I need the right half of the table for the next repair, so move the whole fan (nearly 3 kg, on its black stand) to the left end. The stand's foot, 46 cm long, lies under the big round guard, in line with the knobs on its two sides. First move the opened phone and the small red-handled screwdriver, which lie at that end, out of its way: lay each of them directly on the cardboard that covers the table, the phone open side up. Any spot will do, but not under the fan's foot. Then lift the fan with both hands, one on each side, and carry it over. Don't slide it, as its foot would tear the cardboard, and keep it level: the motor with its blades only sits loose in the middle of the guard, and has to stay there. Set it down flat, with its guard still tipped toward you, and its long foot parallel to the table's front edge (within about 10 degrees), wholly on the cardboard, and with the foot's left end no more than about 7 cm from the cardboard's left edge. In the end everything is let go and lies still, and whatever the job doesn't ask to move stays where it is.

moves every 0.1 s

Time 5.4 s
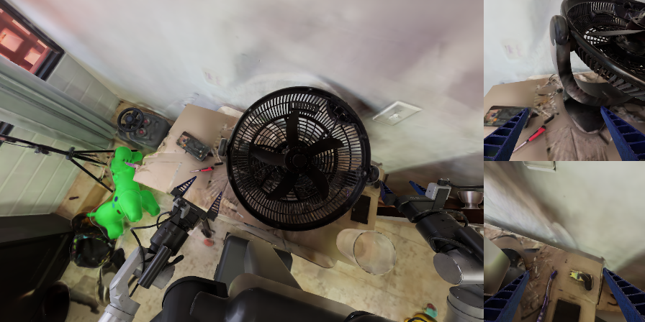C578 R636670269500558581600501499104e631642151 L472668267550526583586497449103e421609157

L497503504497497499500
L493506508494493499500
L486510518489487497500
L481514526484481496500
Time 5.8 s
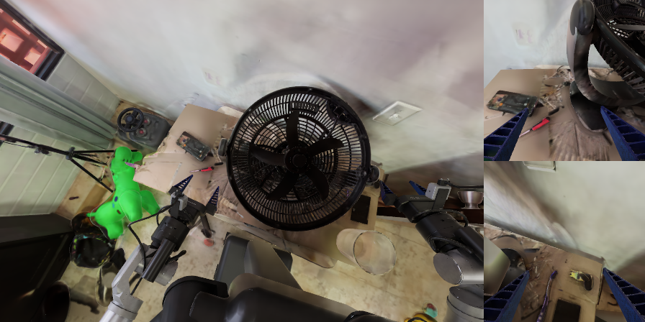C578 R636670269500558581600501499104e631642151 L469672270541534585591490460103e422611157

L479514530482479496500
L479513531481478495500
L478514532482478495500
L479514533482478495500
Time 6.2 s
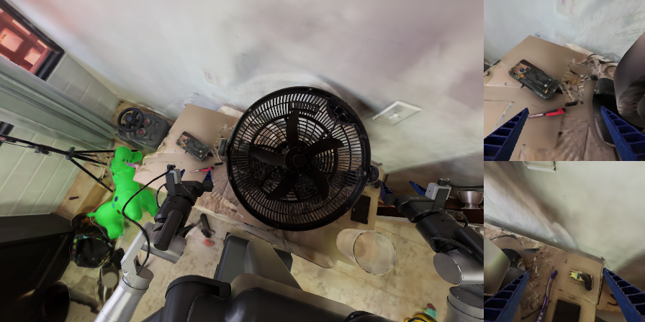C578 R636670269500558581600501499104e631642151 L457681283514560579597476501103e422627170

L480516534481478496500
L482516535481478496500
L486518534481478496500
L488520534481478496500
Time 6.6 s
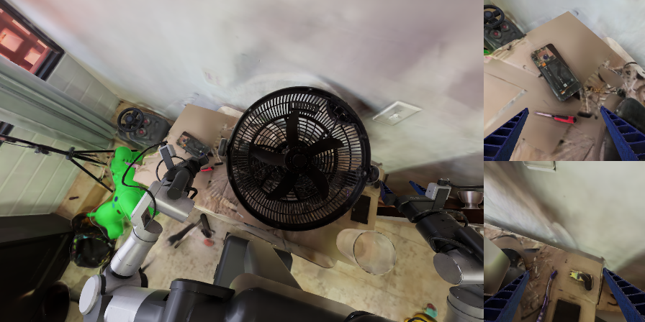C578 R636670269500558581600501499104e631642151 L450690296494580559588477540103e421639199

L492522535481478496500
L494524534480477495500
L497524533480478495500
L498524533480478496500
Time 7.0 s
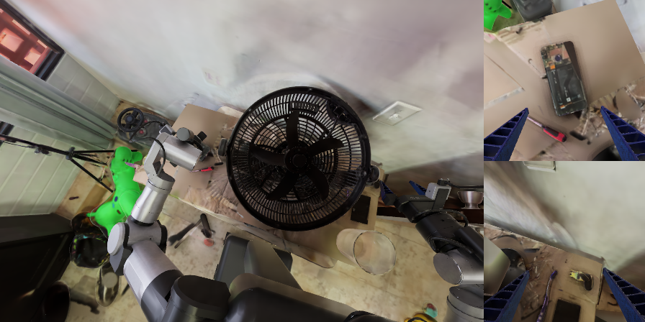C578 R636670269500558581600501499104e631642151 L447700309485594530569488572103e432640229

L500522527483481496500
L501518521486484497500
L500513512490490498500
L500507508494494499500e514486521
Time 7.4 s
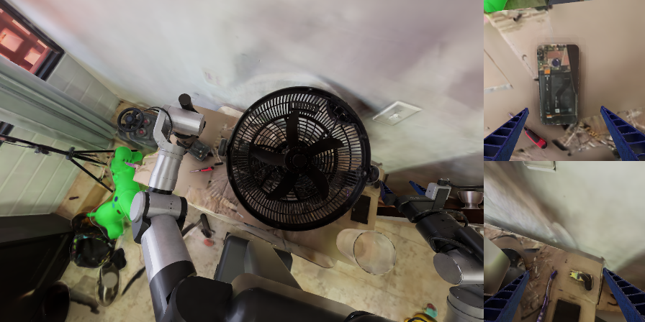C578 R636670269500558581600501499104e631642151 L447706317485598511553499585103e444636247

L499504503497497499500e504491510
L498500501
hold
hold
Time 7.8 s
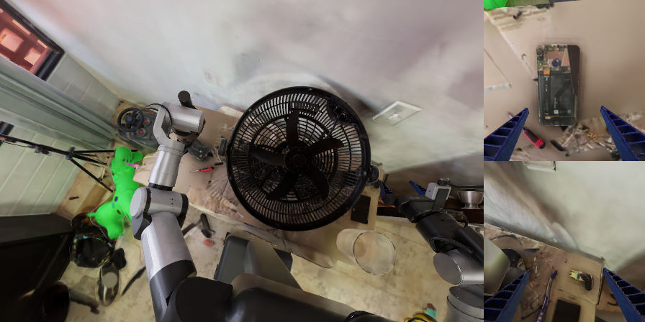C578 R636670269500558581600501499104e631642151 L447707318486599509552500586103e445634249

hold
L497507498
L495514495500502500500
L493525493
L494531494500502500500
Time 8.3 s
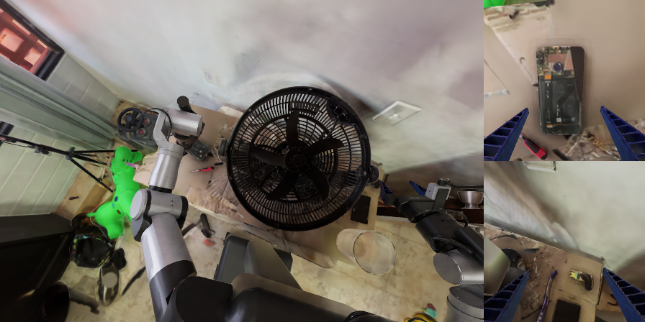C578 R636670269500558581600501499104e631642151 L445713317486599510554499584103e445636247

L495527496
L496522498
L498514500
L499509500
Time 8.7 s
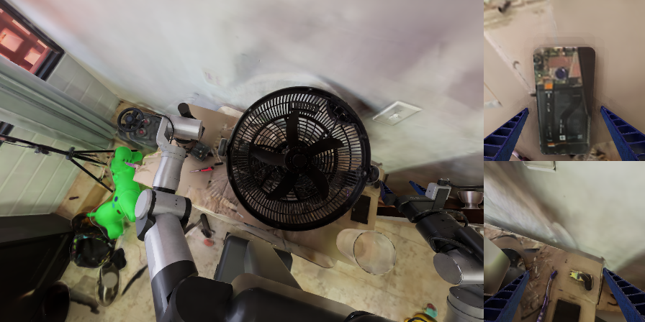C578 R636670269500558581600501499104e631642151 L443721316486599510554499584103e447637247

L499504500
hold
hold
hold
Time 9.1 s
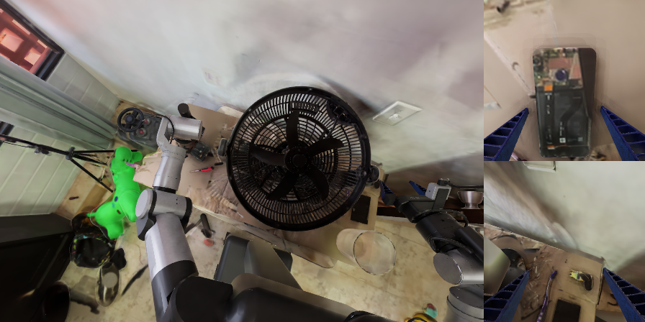C578 R636670269500558581600501499104e631642151 L443721316486599510554499584103e447637247

L501500500500501501460
L501500500500501501460
L501501499499500500460
L500501500500500500460
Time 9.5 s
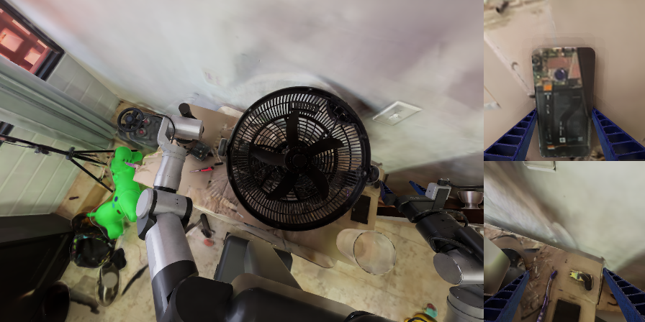C578 R636670269500558581600501499104e631642151 L443721316485598510555500584075e447637247

L500500500500500500460
L500500499500500500460
L500500499
L500500499
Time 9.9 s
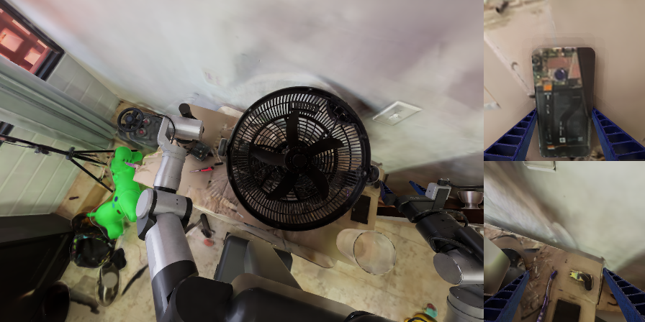C578 R636670269500558581600501499104e631642151 L443721316485598510555500584075e447637247

L499500500
L500500500
L500496500
L500491500
L500483495500499500490
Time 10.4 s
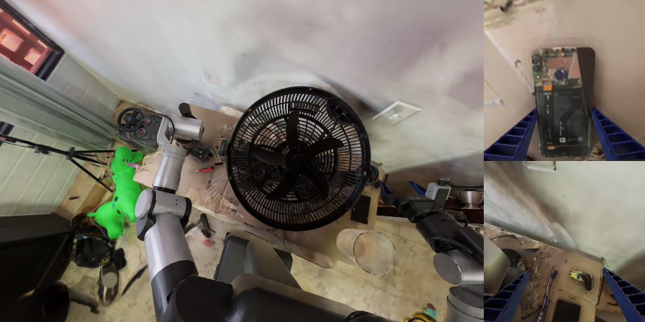C578 R636670269500558581600501499104e631642151 L444719315485599508554501584075e446638246

L501478491
L503482473501497500490
L505486458502495500490
L506493442501494500490
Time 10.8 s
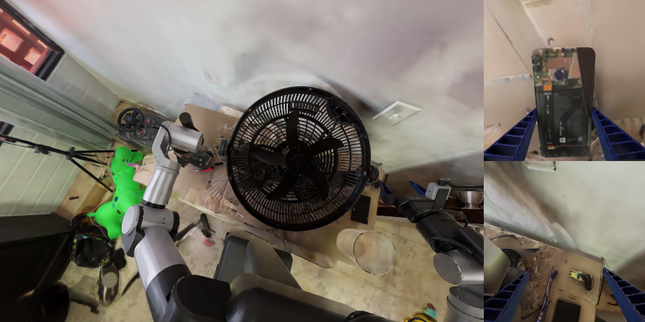C578 R636670269500558581600501499104e631642151 L445714304485599507549501587075e438641237

L507495437501493500490
L508500435501494500490e471502449
L508503437501494500490e473496451
L506508448500496500490
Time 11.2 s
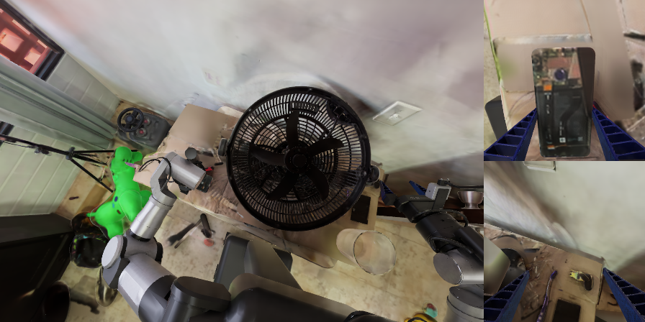C578 R636670269500558581600501499104e631642151 L448714275484599506538500592075e427643215

L506511459500497500490
L504512479
L502512492e494494496
L500510501e493492503
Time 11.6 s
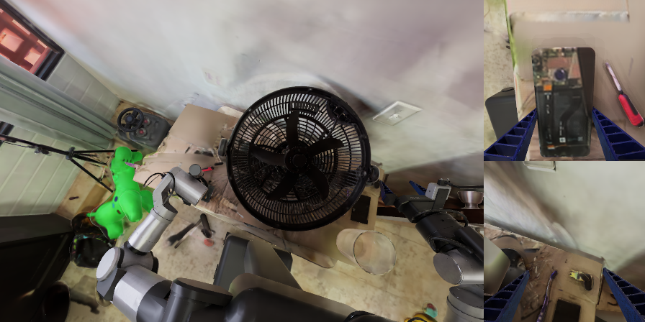C578 R636670269500558581600501499104e631642151 L449719266484599506536500593075e425643208

L499508500
L500505501
L500502503
L501501503
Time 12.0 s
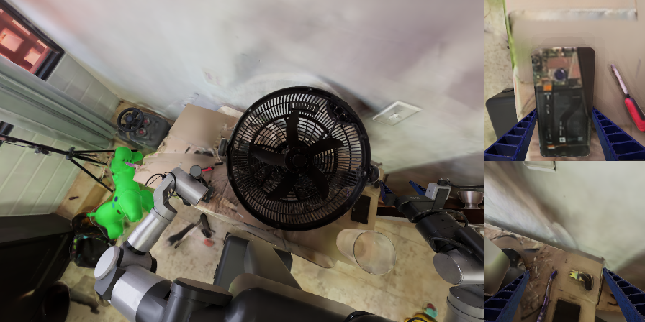C578 R636670269500558581600501499104e631642151 L448721266484599505536501593075e424642208

L501500503e497496503
L501500503e497496503
L501500502
L501500502
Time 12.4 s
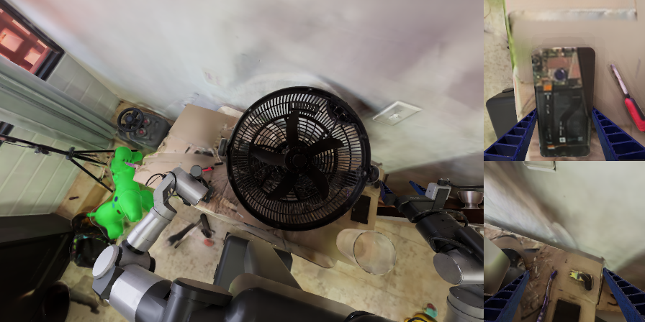C578 R636670269500558581600501499104e631642151 L448721266484599505536501593075e423641209

L501500502
L501500502
L501500502
L501500502501500500517
L501500502501500500517
L501500502501500500515
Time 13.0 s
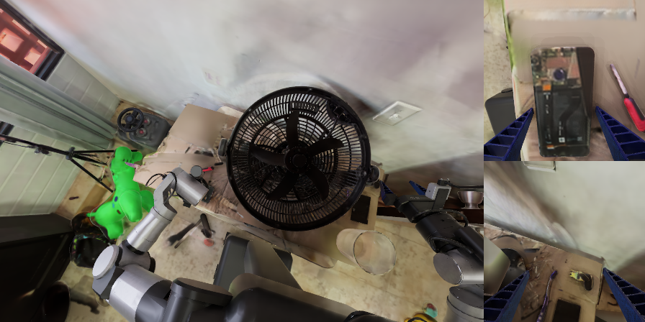C578 R636670269500558581600501499104e631642151 L449721266484599506536500593090e423641209

hold
hold
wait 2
L501495500
L502489500
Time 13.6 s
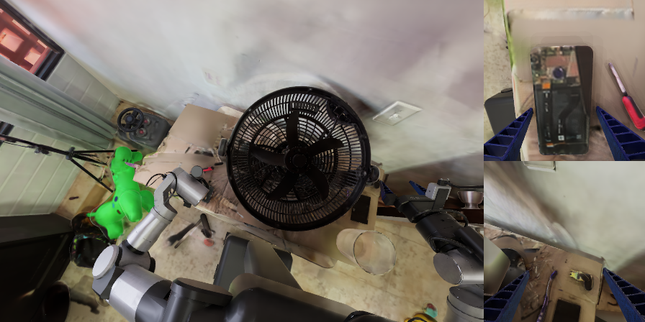C578 R636670269500558581600501499104e631642151 L449721266484598506536500593091e423641209

L502476502500499499500
L501466503500497499500
L493470521500488497500e491481520
L488479538500481493500e494481528
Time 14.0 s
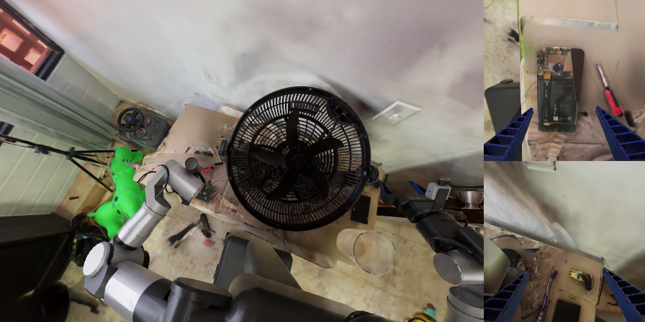C578 R636670269500558581600501499104e631642151 L449709271488599503525500597091e422637214

L502488544500477493500
L523494539500476493500
L533497530500481493500
L528498524499485494500e512497526
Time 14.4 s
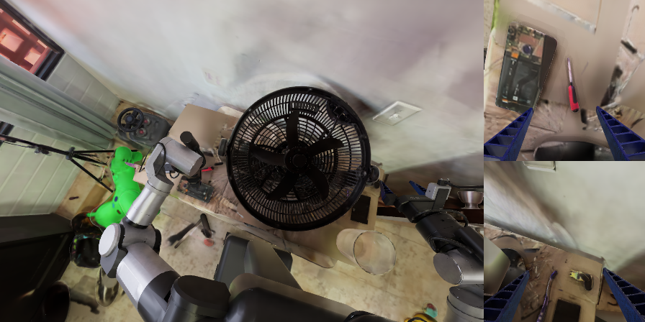C578 R636670269500558581600501499104e631642151 L457707285497600501494499600091e427638226

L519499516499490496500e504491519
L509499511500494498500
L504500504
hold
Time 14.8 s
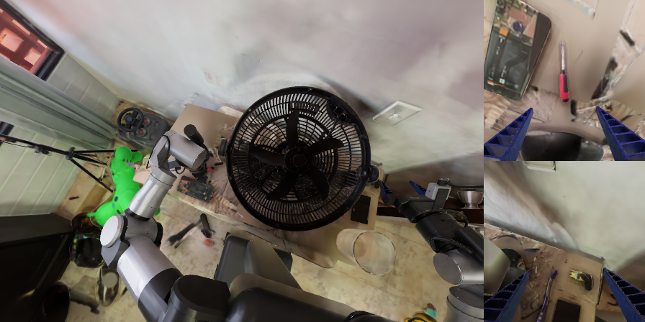C578 R636670269500558581600501499104e631642151 L461707289500600500486500599091e428636230

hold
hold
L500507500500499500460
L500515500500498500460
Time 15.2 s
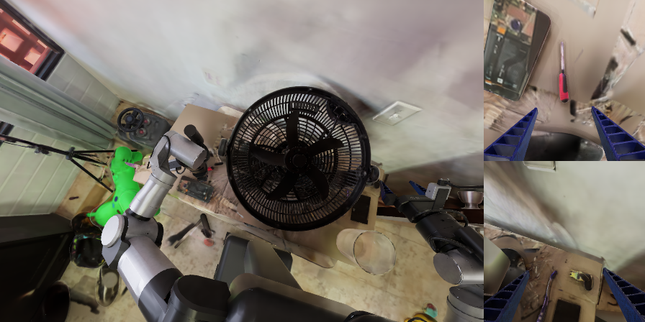C578 R636670269500558581600501499104e631642151 L461708289501600501485499599068e429637230

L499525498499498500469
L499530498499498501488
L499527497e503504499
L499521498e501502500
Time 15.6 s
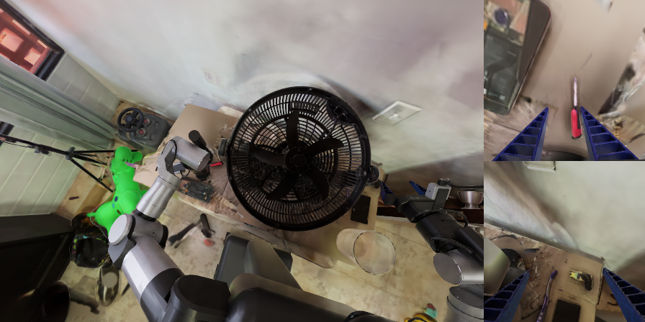C578 R636670269500558581600501499104e631642151 L461719288500600500483500599047e431640230

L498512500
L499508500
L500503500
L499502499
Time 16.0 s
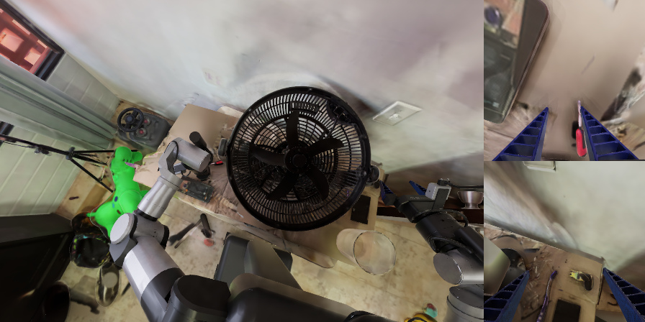C578 R636670269500558581600501499104e631642151 L461721289500600500483500599047e432640230

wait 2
L500490500
L502479501
L514474511503497489500
L526475520506494478500
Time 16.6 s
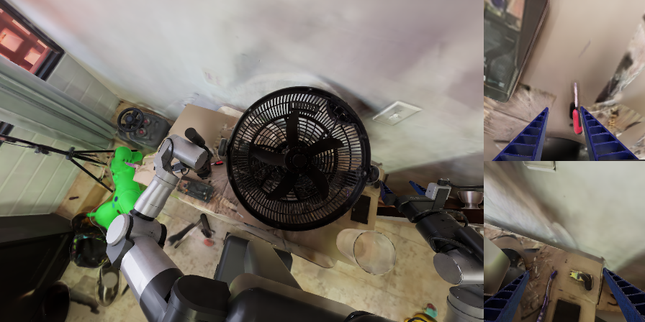C578 R636670269500558581600501499104e631642151 L466714291511599502481500598047e431639229

L527493521506492476500
L529510520505492477500
L520521510502495487500
L509523505501497496500
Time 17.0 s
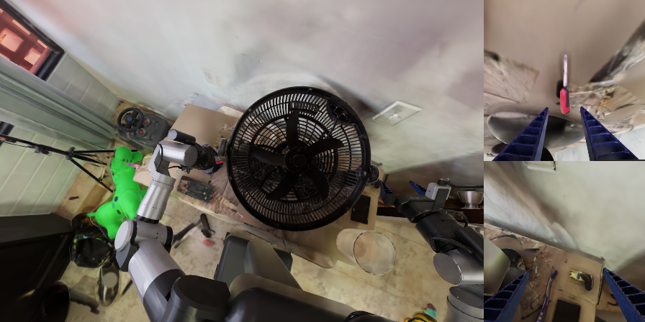C578 R636670269500558581600501499104e631642151 L475717297535593510473500596047e433644227

L506517502
L504511501
L501505501
L500502500
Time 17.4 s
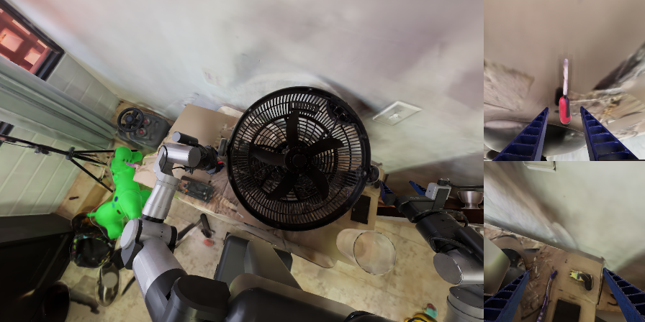C578 R636670269500558581600501499104e631642151 L477721298535593510472500596047e435646227

hold
hold
L499500500500500501460
L500500500499500501460
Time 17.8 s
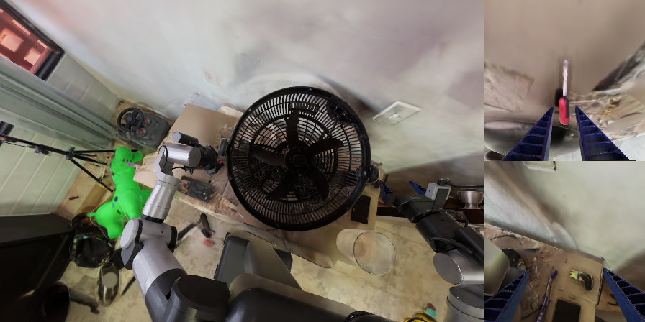C578 R636670269500558581600501499104e631642151 L477722298535593510472500596024e435646227

L500500500500501500467
L500499501500500500485
L499500500500500500485
L500499500500500500485
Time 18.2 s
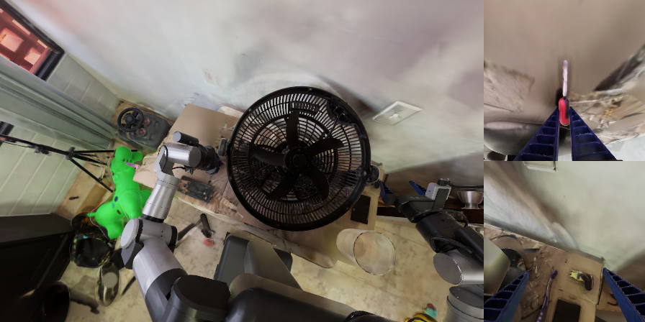C578 R636670269500558581600501499104e631642151 L477722298535593510473500596015e435646227

hold
hold
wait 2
L499495500
L500491500
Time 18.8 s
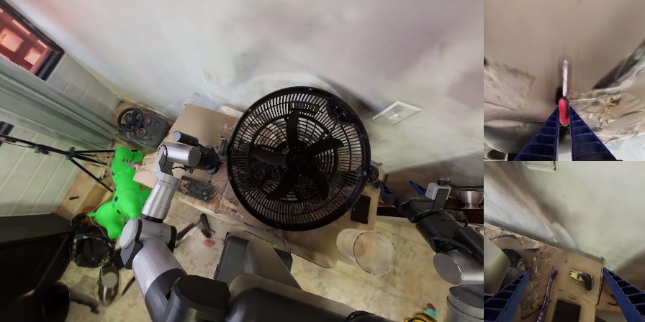C578 R636670269500558581600501499104e631642151 L477720298535593510472500596015e435645227

L495485499
L490481497500501500490
L473483494500503500490
L461488490500504500490
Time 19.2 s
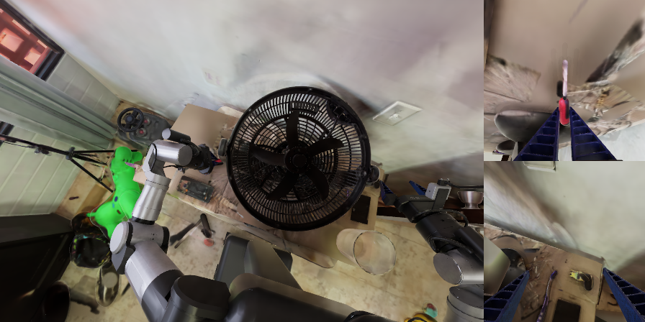C578 R636670269500558581600501499104e631642151 L470713296535593509476500597015e430641225

L445496486500503501490
L438500483500504500490
L432502481499504500490
L430502482499504500490
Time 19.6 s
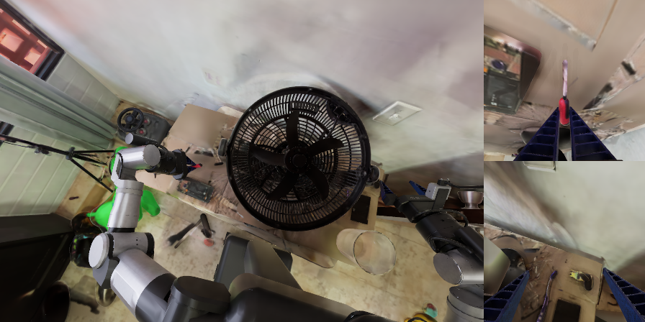C578 R636670269500558581600501499104e631642151 L445713289536593507484499599015e423635221

L434504483499504500490
L439506484499503500490
L454509488499502500490
L465511492499501500490
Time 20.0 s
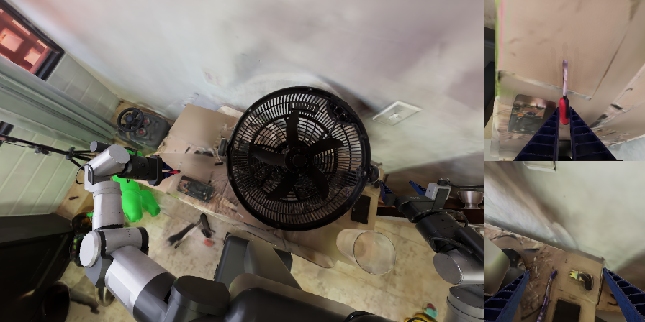C578 R636670269500558581600501499104e631642151 L423716284536593504491499600015e422631225

L482513495
L493513497
L500512499
L501511499
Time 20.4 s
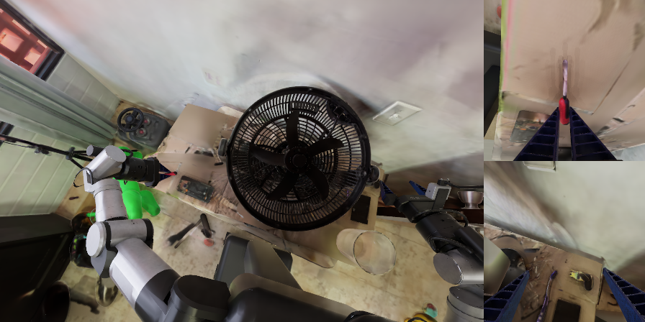C578 R636670269500558581600501499104e631642151 L419720283536593504491500600015e424631230

L501507500
L501505499
L501503499
L501502499
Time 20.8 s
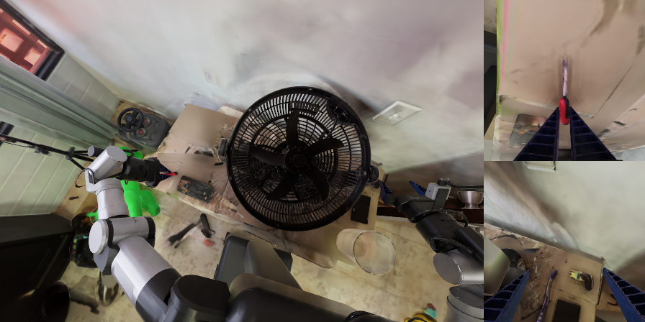C578 R636670269500558581600501499104e631642151 L419721283536593504490500600015e425631231

hold
L501502499
L501502499
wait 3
R500500500500500500492 L500500500500500500540
R500500500500500500492 L500500500500500500540
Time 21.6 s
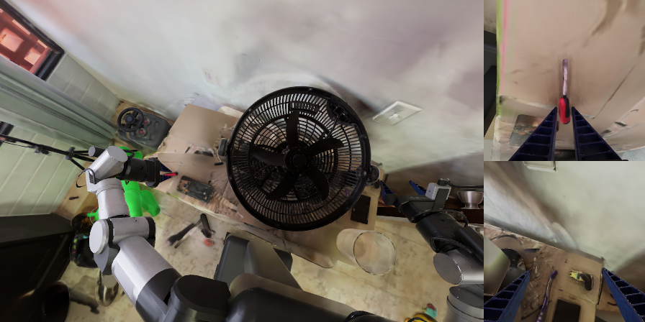C578 R636670269500558581600501499099e631642151 L419722283536593503490500600032e425631231

R500500500500500500495 L500500500500500500540
L500500500500500500540
L500500500500500500539
L500500500500500500525
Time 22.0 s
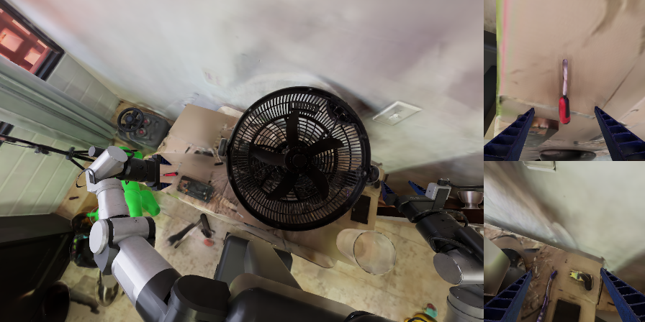C578 R636670269500558581600501499097e631642151 L419722283536593503490500600090e425631231

L500500500500500500509
hold
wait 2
R498497500498503502500 L498494500
R497495501497507504500 L495488500
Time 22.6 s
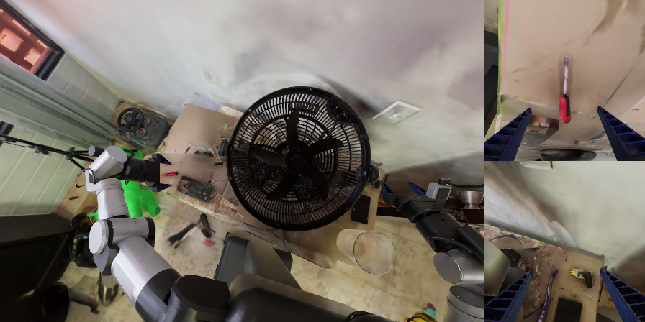C578 R636669269502560580600503495097e631642154 L419720282536593503491501600095e424631230

R492486503495513507500 L493471501501500501500
R488482503491519510500 L494459501
R485476506491521511500 L512452504502503506500
R485476507491521512500 L531451508503504510500
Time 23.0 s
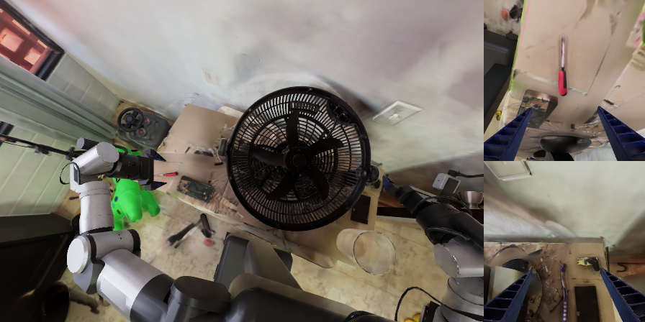C578 R632663269513572568592516465096e634641169 L421705284531595504490499599095e417626222

R485477506490522512500 L544448509504507511500
R486477506490522512500 L545449509504508511500
R486477506490522512500e515458547 L544451509503507511500
R486478505490522513500e527436534 L544451509504506511500
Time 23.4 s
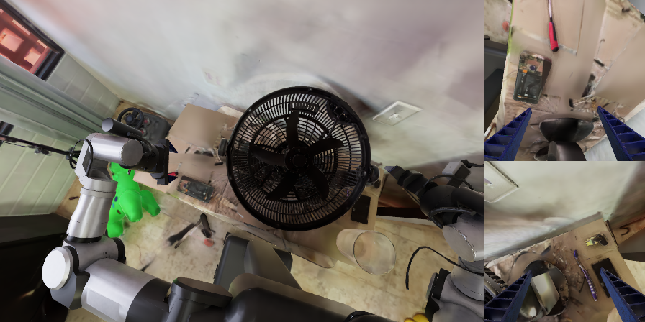C578 R625655271518584551571525434096e637630191 L438684287516598506497494600095e413617220

R492478503489523511500 L544451510504506511500
R490479503489523511500 L544452509503506511500e502459530
R489479503489523512500e502445527 L544451510504506511500e507451535
R490479503489523512500e497450523 L542452509503506511500
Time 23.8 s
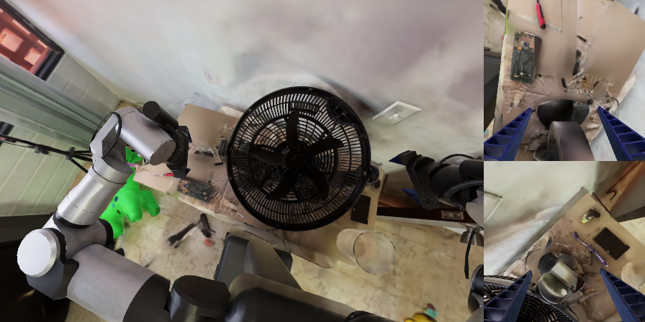C578 R620647271515594530540522411096e641608202 L456665291501599510505490599095e416603232

R489483504489524512500 L543452509503505511500
R487487503489524512500 L545451511504505511500e535482547
R483495502489523513500e488478518 L546452511504506510500e540473545
R482500502489523512500 L544453509503505510500
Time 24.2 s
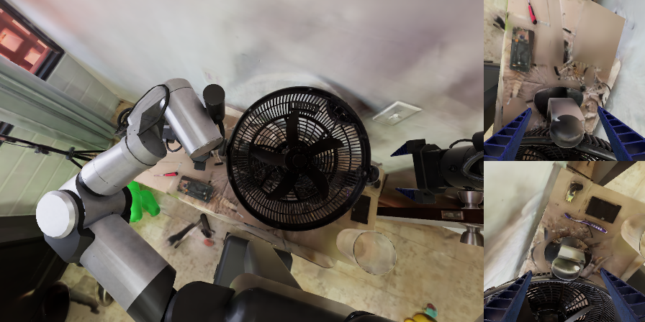C578 R614643272504599511503511401096e637597210 L474646295487598514513487598095e429594250

R484505502491519510500 L540470502503504509500
R485506501492515509500 L537486496503503508500
R491505500495510506500e498491502 L526498493501503506500
R494503500497506503500e500488499 L516500495501502504500
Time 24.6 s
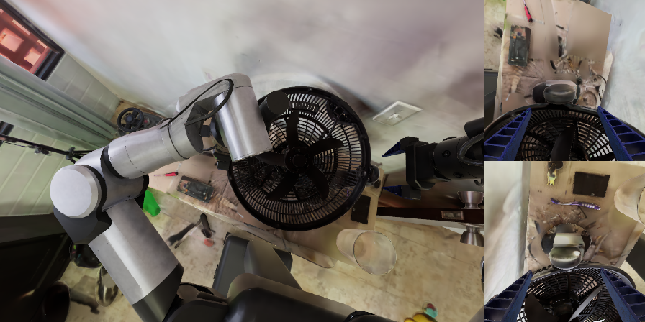C578 R608645272494600502484501401096e634595213 L487640294478596518518486597095e441585258

R500500500499503501500 L506501497e506492502
L502500498e501493499
hold
hold
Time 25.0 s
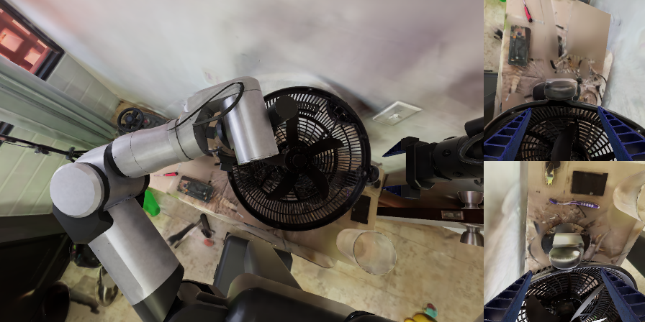C578 R608645272493600501482500402096e634593213 L488640294477596519518486597095e443583258

hold
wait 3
R499509500 L497508500
R498517499 L494516500
R498528497 L490527501
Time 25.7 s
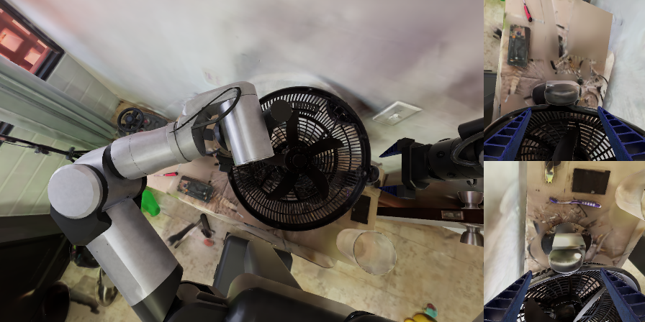C578 R607649272493600502482501402096e635595212 L487645294478596519518485597095e441584257

R498534497e505504494 L490532503e491501495
R498532497e504501495 L491530503e494498496
R500526498 L492523504
R499517499 L495515503
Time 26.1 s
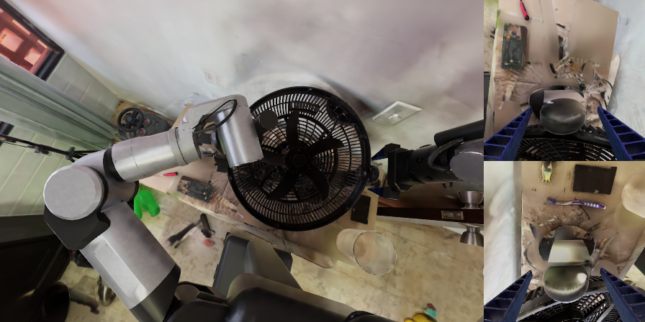C578 R607660272493600502482500402096e637597210 L484655295478596518518486597095e439584256

R499512498 L496511501
R499506499 L498505501
R499504499e500497501 L499502500
R499502499e499496501
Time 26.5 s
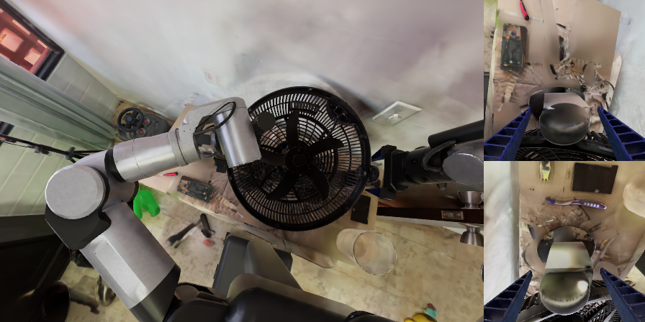C578 R606663272493600501482500402096e637598210 L483657295478596518518486597095e438585256

hold
hold
hold
R499500500499500499460 L500500500500500500460
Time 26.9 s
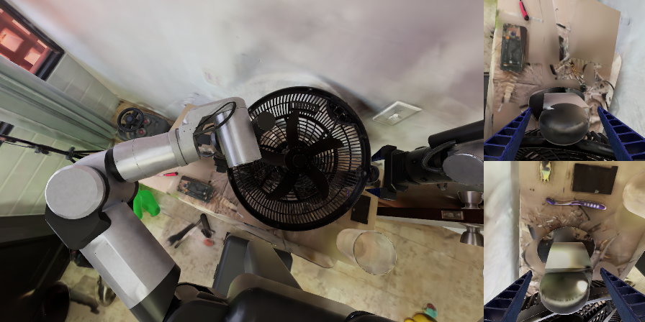C578 R607662272493600501482500402090e637597210 L483657295477596518518486597088e438585256

R500500500499500499460 L500500500500500500460
R500500501500500500460 L500500500500500500460
R501501500500501500460 L500500500499500500460
R501501500500501500460 L500500500499500500460
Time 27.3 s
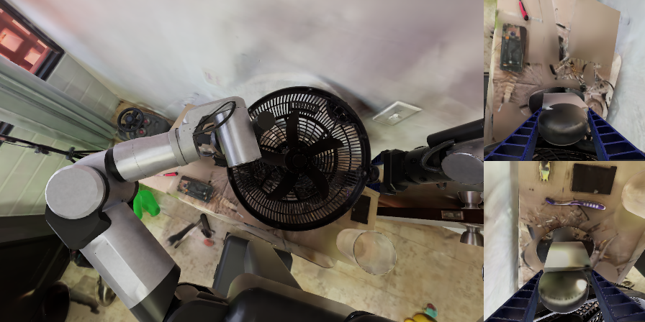C578 R606662272493600501482500402065e636597211 L483657296478596518518486597062e438585256

R501501500500500500460 L500500500500500500460
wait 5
R500497501 L499497501
R500494502 L499494502
R500490503501500500490 L499489502
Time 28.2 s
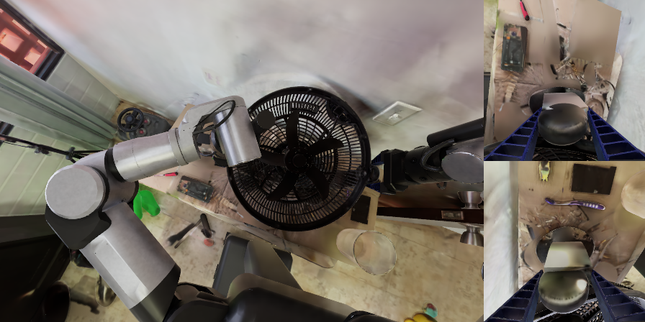C578 R606662271493600500482499402065e636597211 L483657295478596517518487597062e438585256

R500485503 L499485504
R499482505 L498482506
R498480506e499483501 L498481506e499485496
R491482506502501500490e497483503 L491483508e495484493
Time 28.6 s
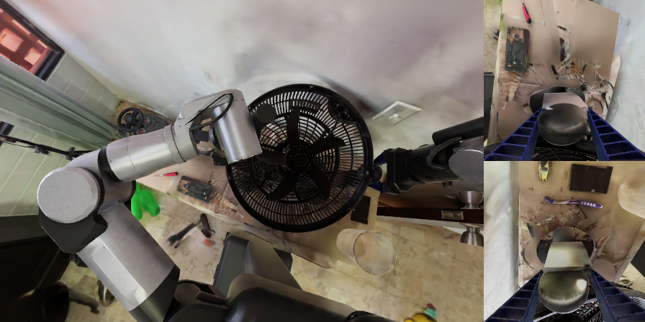C578 R606659271493600500482498402065e636594211 L483653295477596517519487597062e438582255

R486484507 L485485511502501500490
R475489508502501500490 L476489514
R470492508502502500490 L470492515502501500490
R462493509 L463495518502502500490
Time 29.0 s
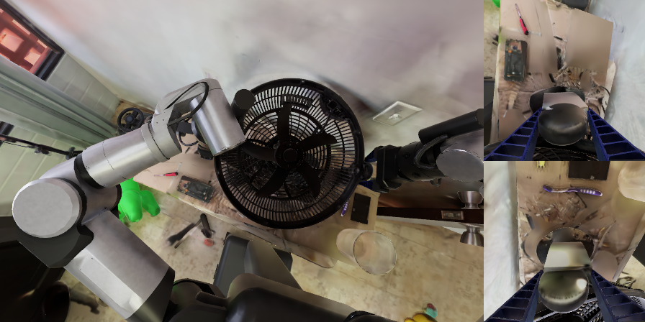C578 R595656273494600500479499402065e632592215 L473650300478596518521486597062e433580250

R458493510502502500490 L459495521
R452493511502502500490 L454496522501502500490
R449494511502502500490e473491522 L452496524
R446494512502502500490e469491523 L448495524501502500490
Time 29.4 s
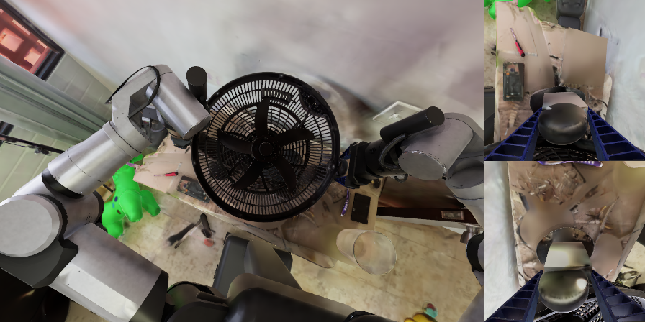C578 R576656276494600501475499403065e623591224 L455650308479596519526487596062e427579245

R446493512502502500490 L448495525
R444493512502502500490 L447495525502502500490
R444493512502503500490 L447496525502502500490
R445494511 L448495524
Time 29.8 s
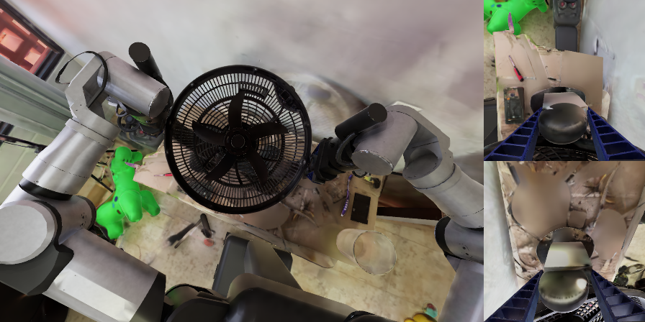C578 R556656279494600501471499404065e609591231 L437650316480596520530487594062e425579242

R447494512502502500490 L451495524502501499490
R451494511502503500490 L455495524502501499490
R453494509 L456495522502501500490
R460495509501502500490 L463497519502501500490
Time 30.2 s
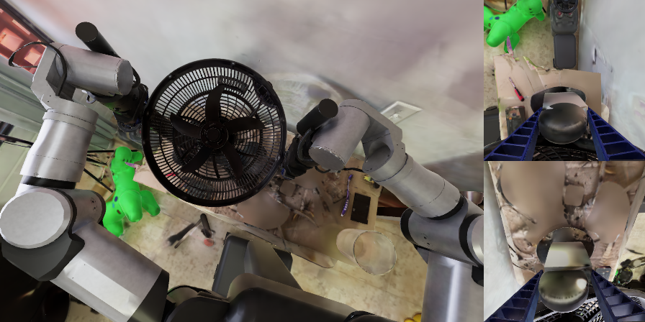C578 R534656282494600502467500406065e591590236 L416650325481596521534487593062e428583246

R464496508 L466498517e512514516
R472499506501501500490 L474500514e513514515
R479501506 L480502511502499499490
R487502504 L488502508
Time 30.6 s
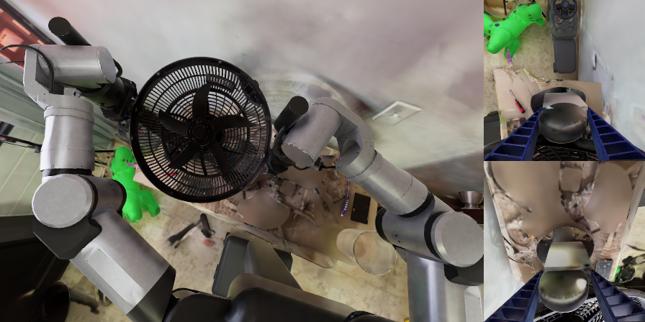C578 R525657284494600502465500406065e579590237 L408652328481596521536487593062e432587252

R493503503501501500490 L494501506
R498503502 L498502505
R498504501 L498503503
R498503501 L498502503
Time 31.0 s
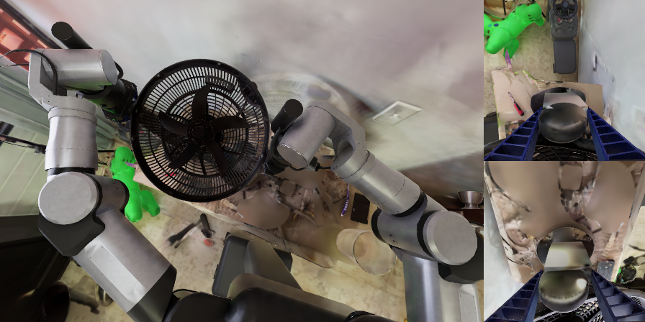C578 R524660284495600502465500406065e578592237 L407655329481596521535487593062e433589252

R498502501e502495500 L498500503
R498500501e502494500 L499499503
R499498502 L499498504
R499497502 L498497503
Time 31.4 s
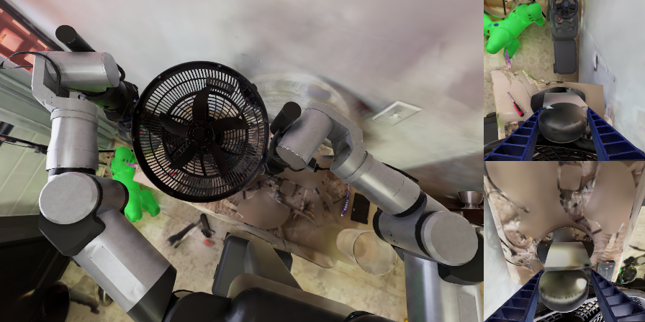C578 R524662284495600501464500407065e578591237 L407656329480596521535487593062e432589252

R499498501 L499498503
R499499501 L499499502
R499500500 L499500501501500500490
hold
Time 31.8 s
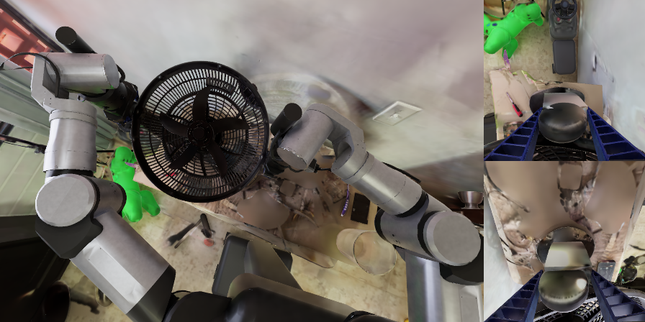C578 R524662284494600502464500407065e579591237 L407656329481596522535486593062e431589251

hold
hold
hold
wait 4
R499499500500499501528 L499499501500500500531
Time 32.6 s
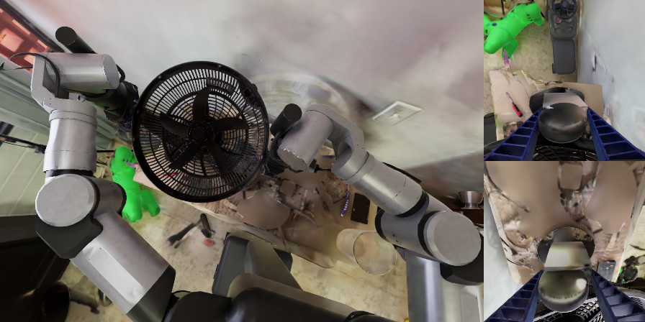C578 R523662284494600503464500407067e579591237 L407656329481596522535486593064e431589251

R499499500500499501528 L499499501500500500531
R500500500499500500524 L500499500500500500526
R502500500499500500505 L501500500500500500507
R500500499
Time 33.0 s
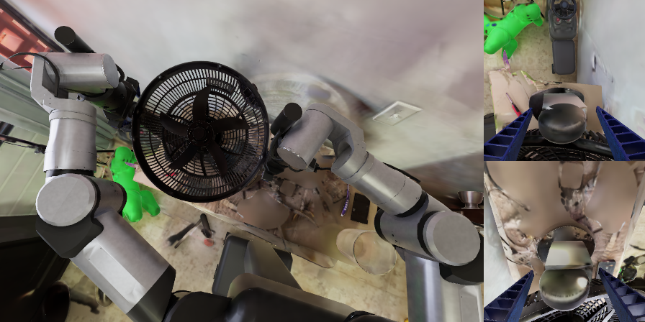C578 R523662284494600502465500406092e579591237 L406656329481596522535486593091e431589251

hold
hold
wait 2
R501494500 L502494499
R501487499 L503488497
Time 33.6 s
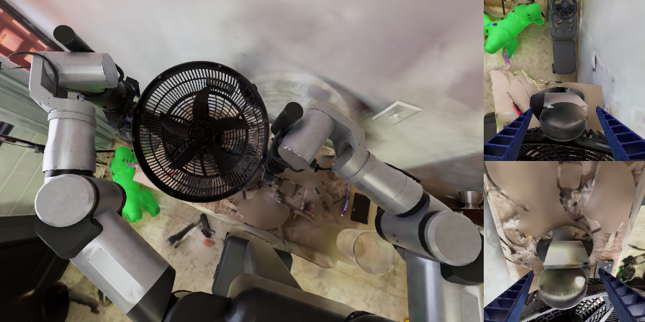C578 R523661284494600502465499406092e579590237 L407655329481596522535486593091e431588251

R502471500 L505473495
R503459500 L508462492
R509458491 L506460483
R515463479 L502464473
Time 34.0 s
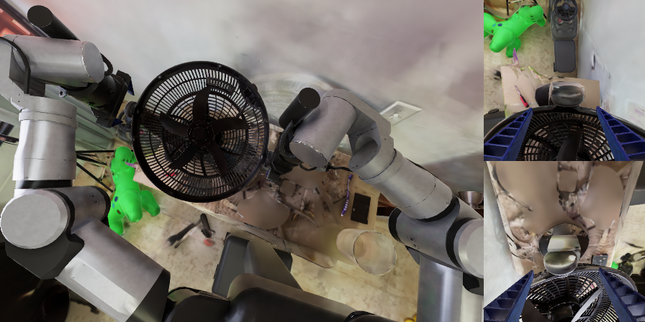C578 R526646281493600502464499407092e583583236 L408641323480596522534486593091e427582245

R517477471 L497478467
R516488469 L496490467
R512496476 L495497475
R508498485 L497499484
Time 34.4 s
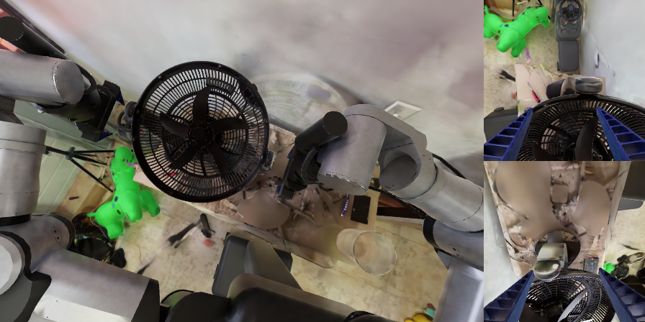C578 R532641271494600502465500406092e594580234 L406636311481596522535486593091e420576233

R503499493 L500500493
R501500498e502495498 L500500498
Re500495499
R502499501
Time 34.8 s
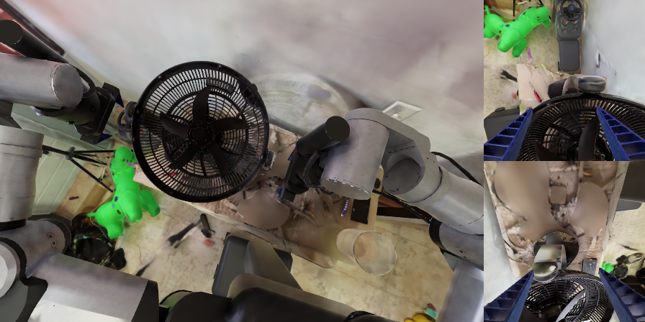C578 R532641269493600502465499406092e596579234 L406636310480596522535486593091e419575231

hold
hold
hold
hold
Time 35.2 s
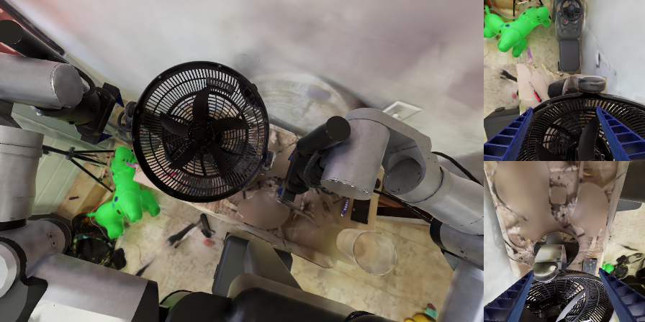C578 R532641270494600502465500406092e596579234 L406636310481596522535486593091e419575232

hold
hold
hold
hold
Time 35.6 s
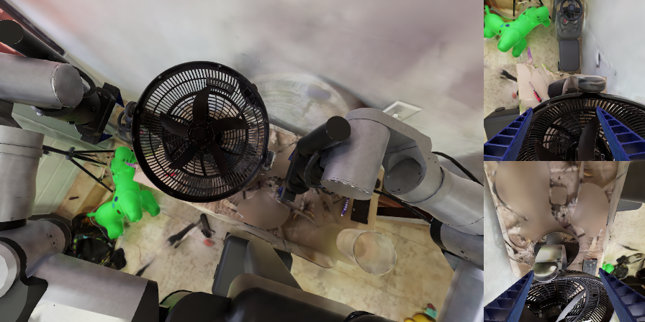C578 R532641270494600502465500406092e596578234 L406636310481596522535486593091e419575232

hold
hold
hold
hold
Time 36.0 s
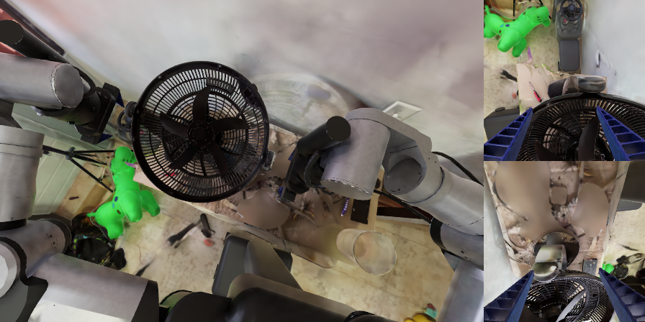C578 R532641270494600502465500406092e596578234 L406636310481596522535486593091e419575232

done
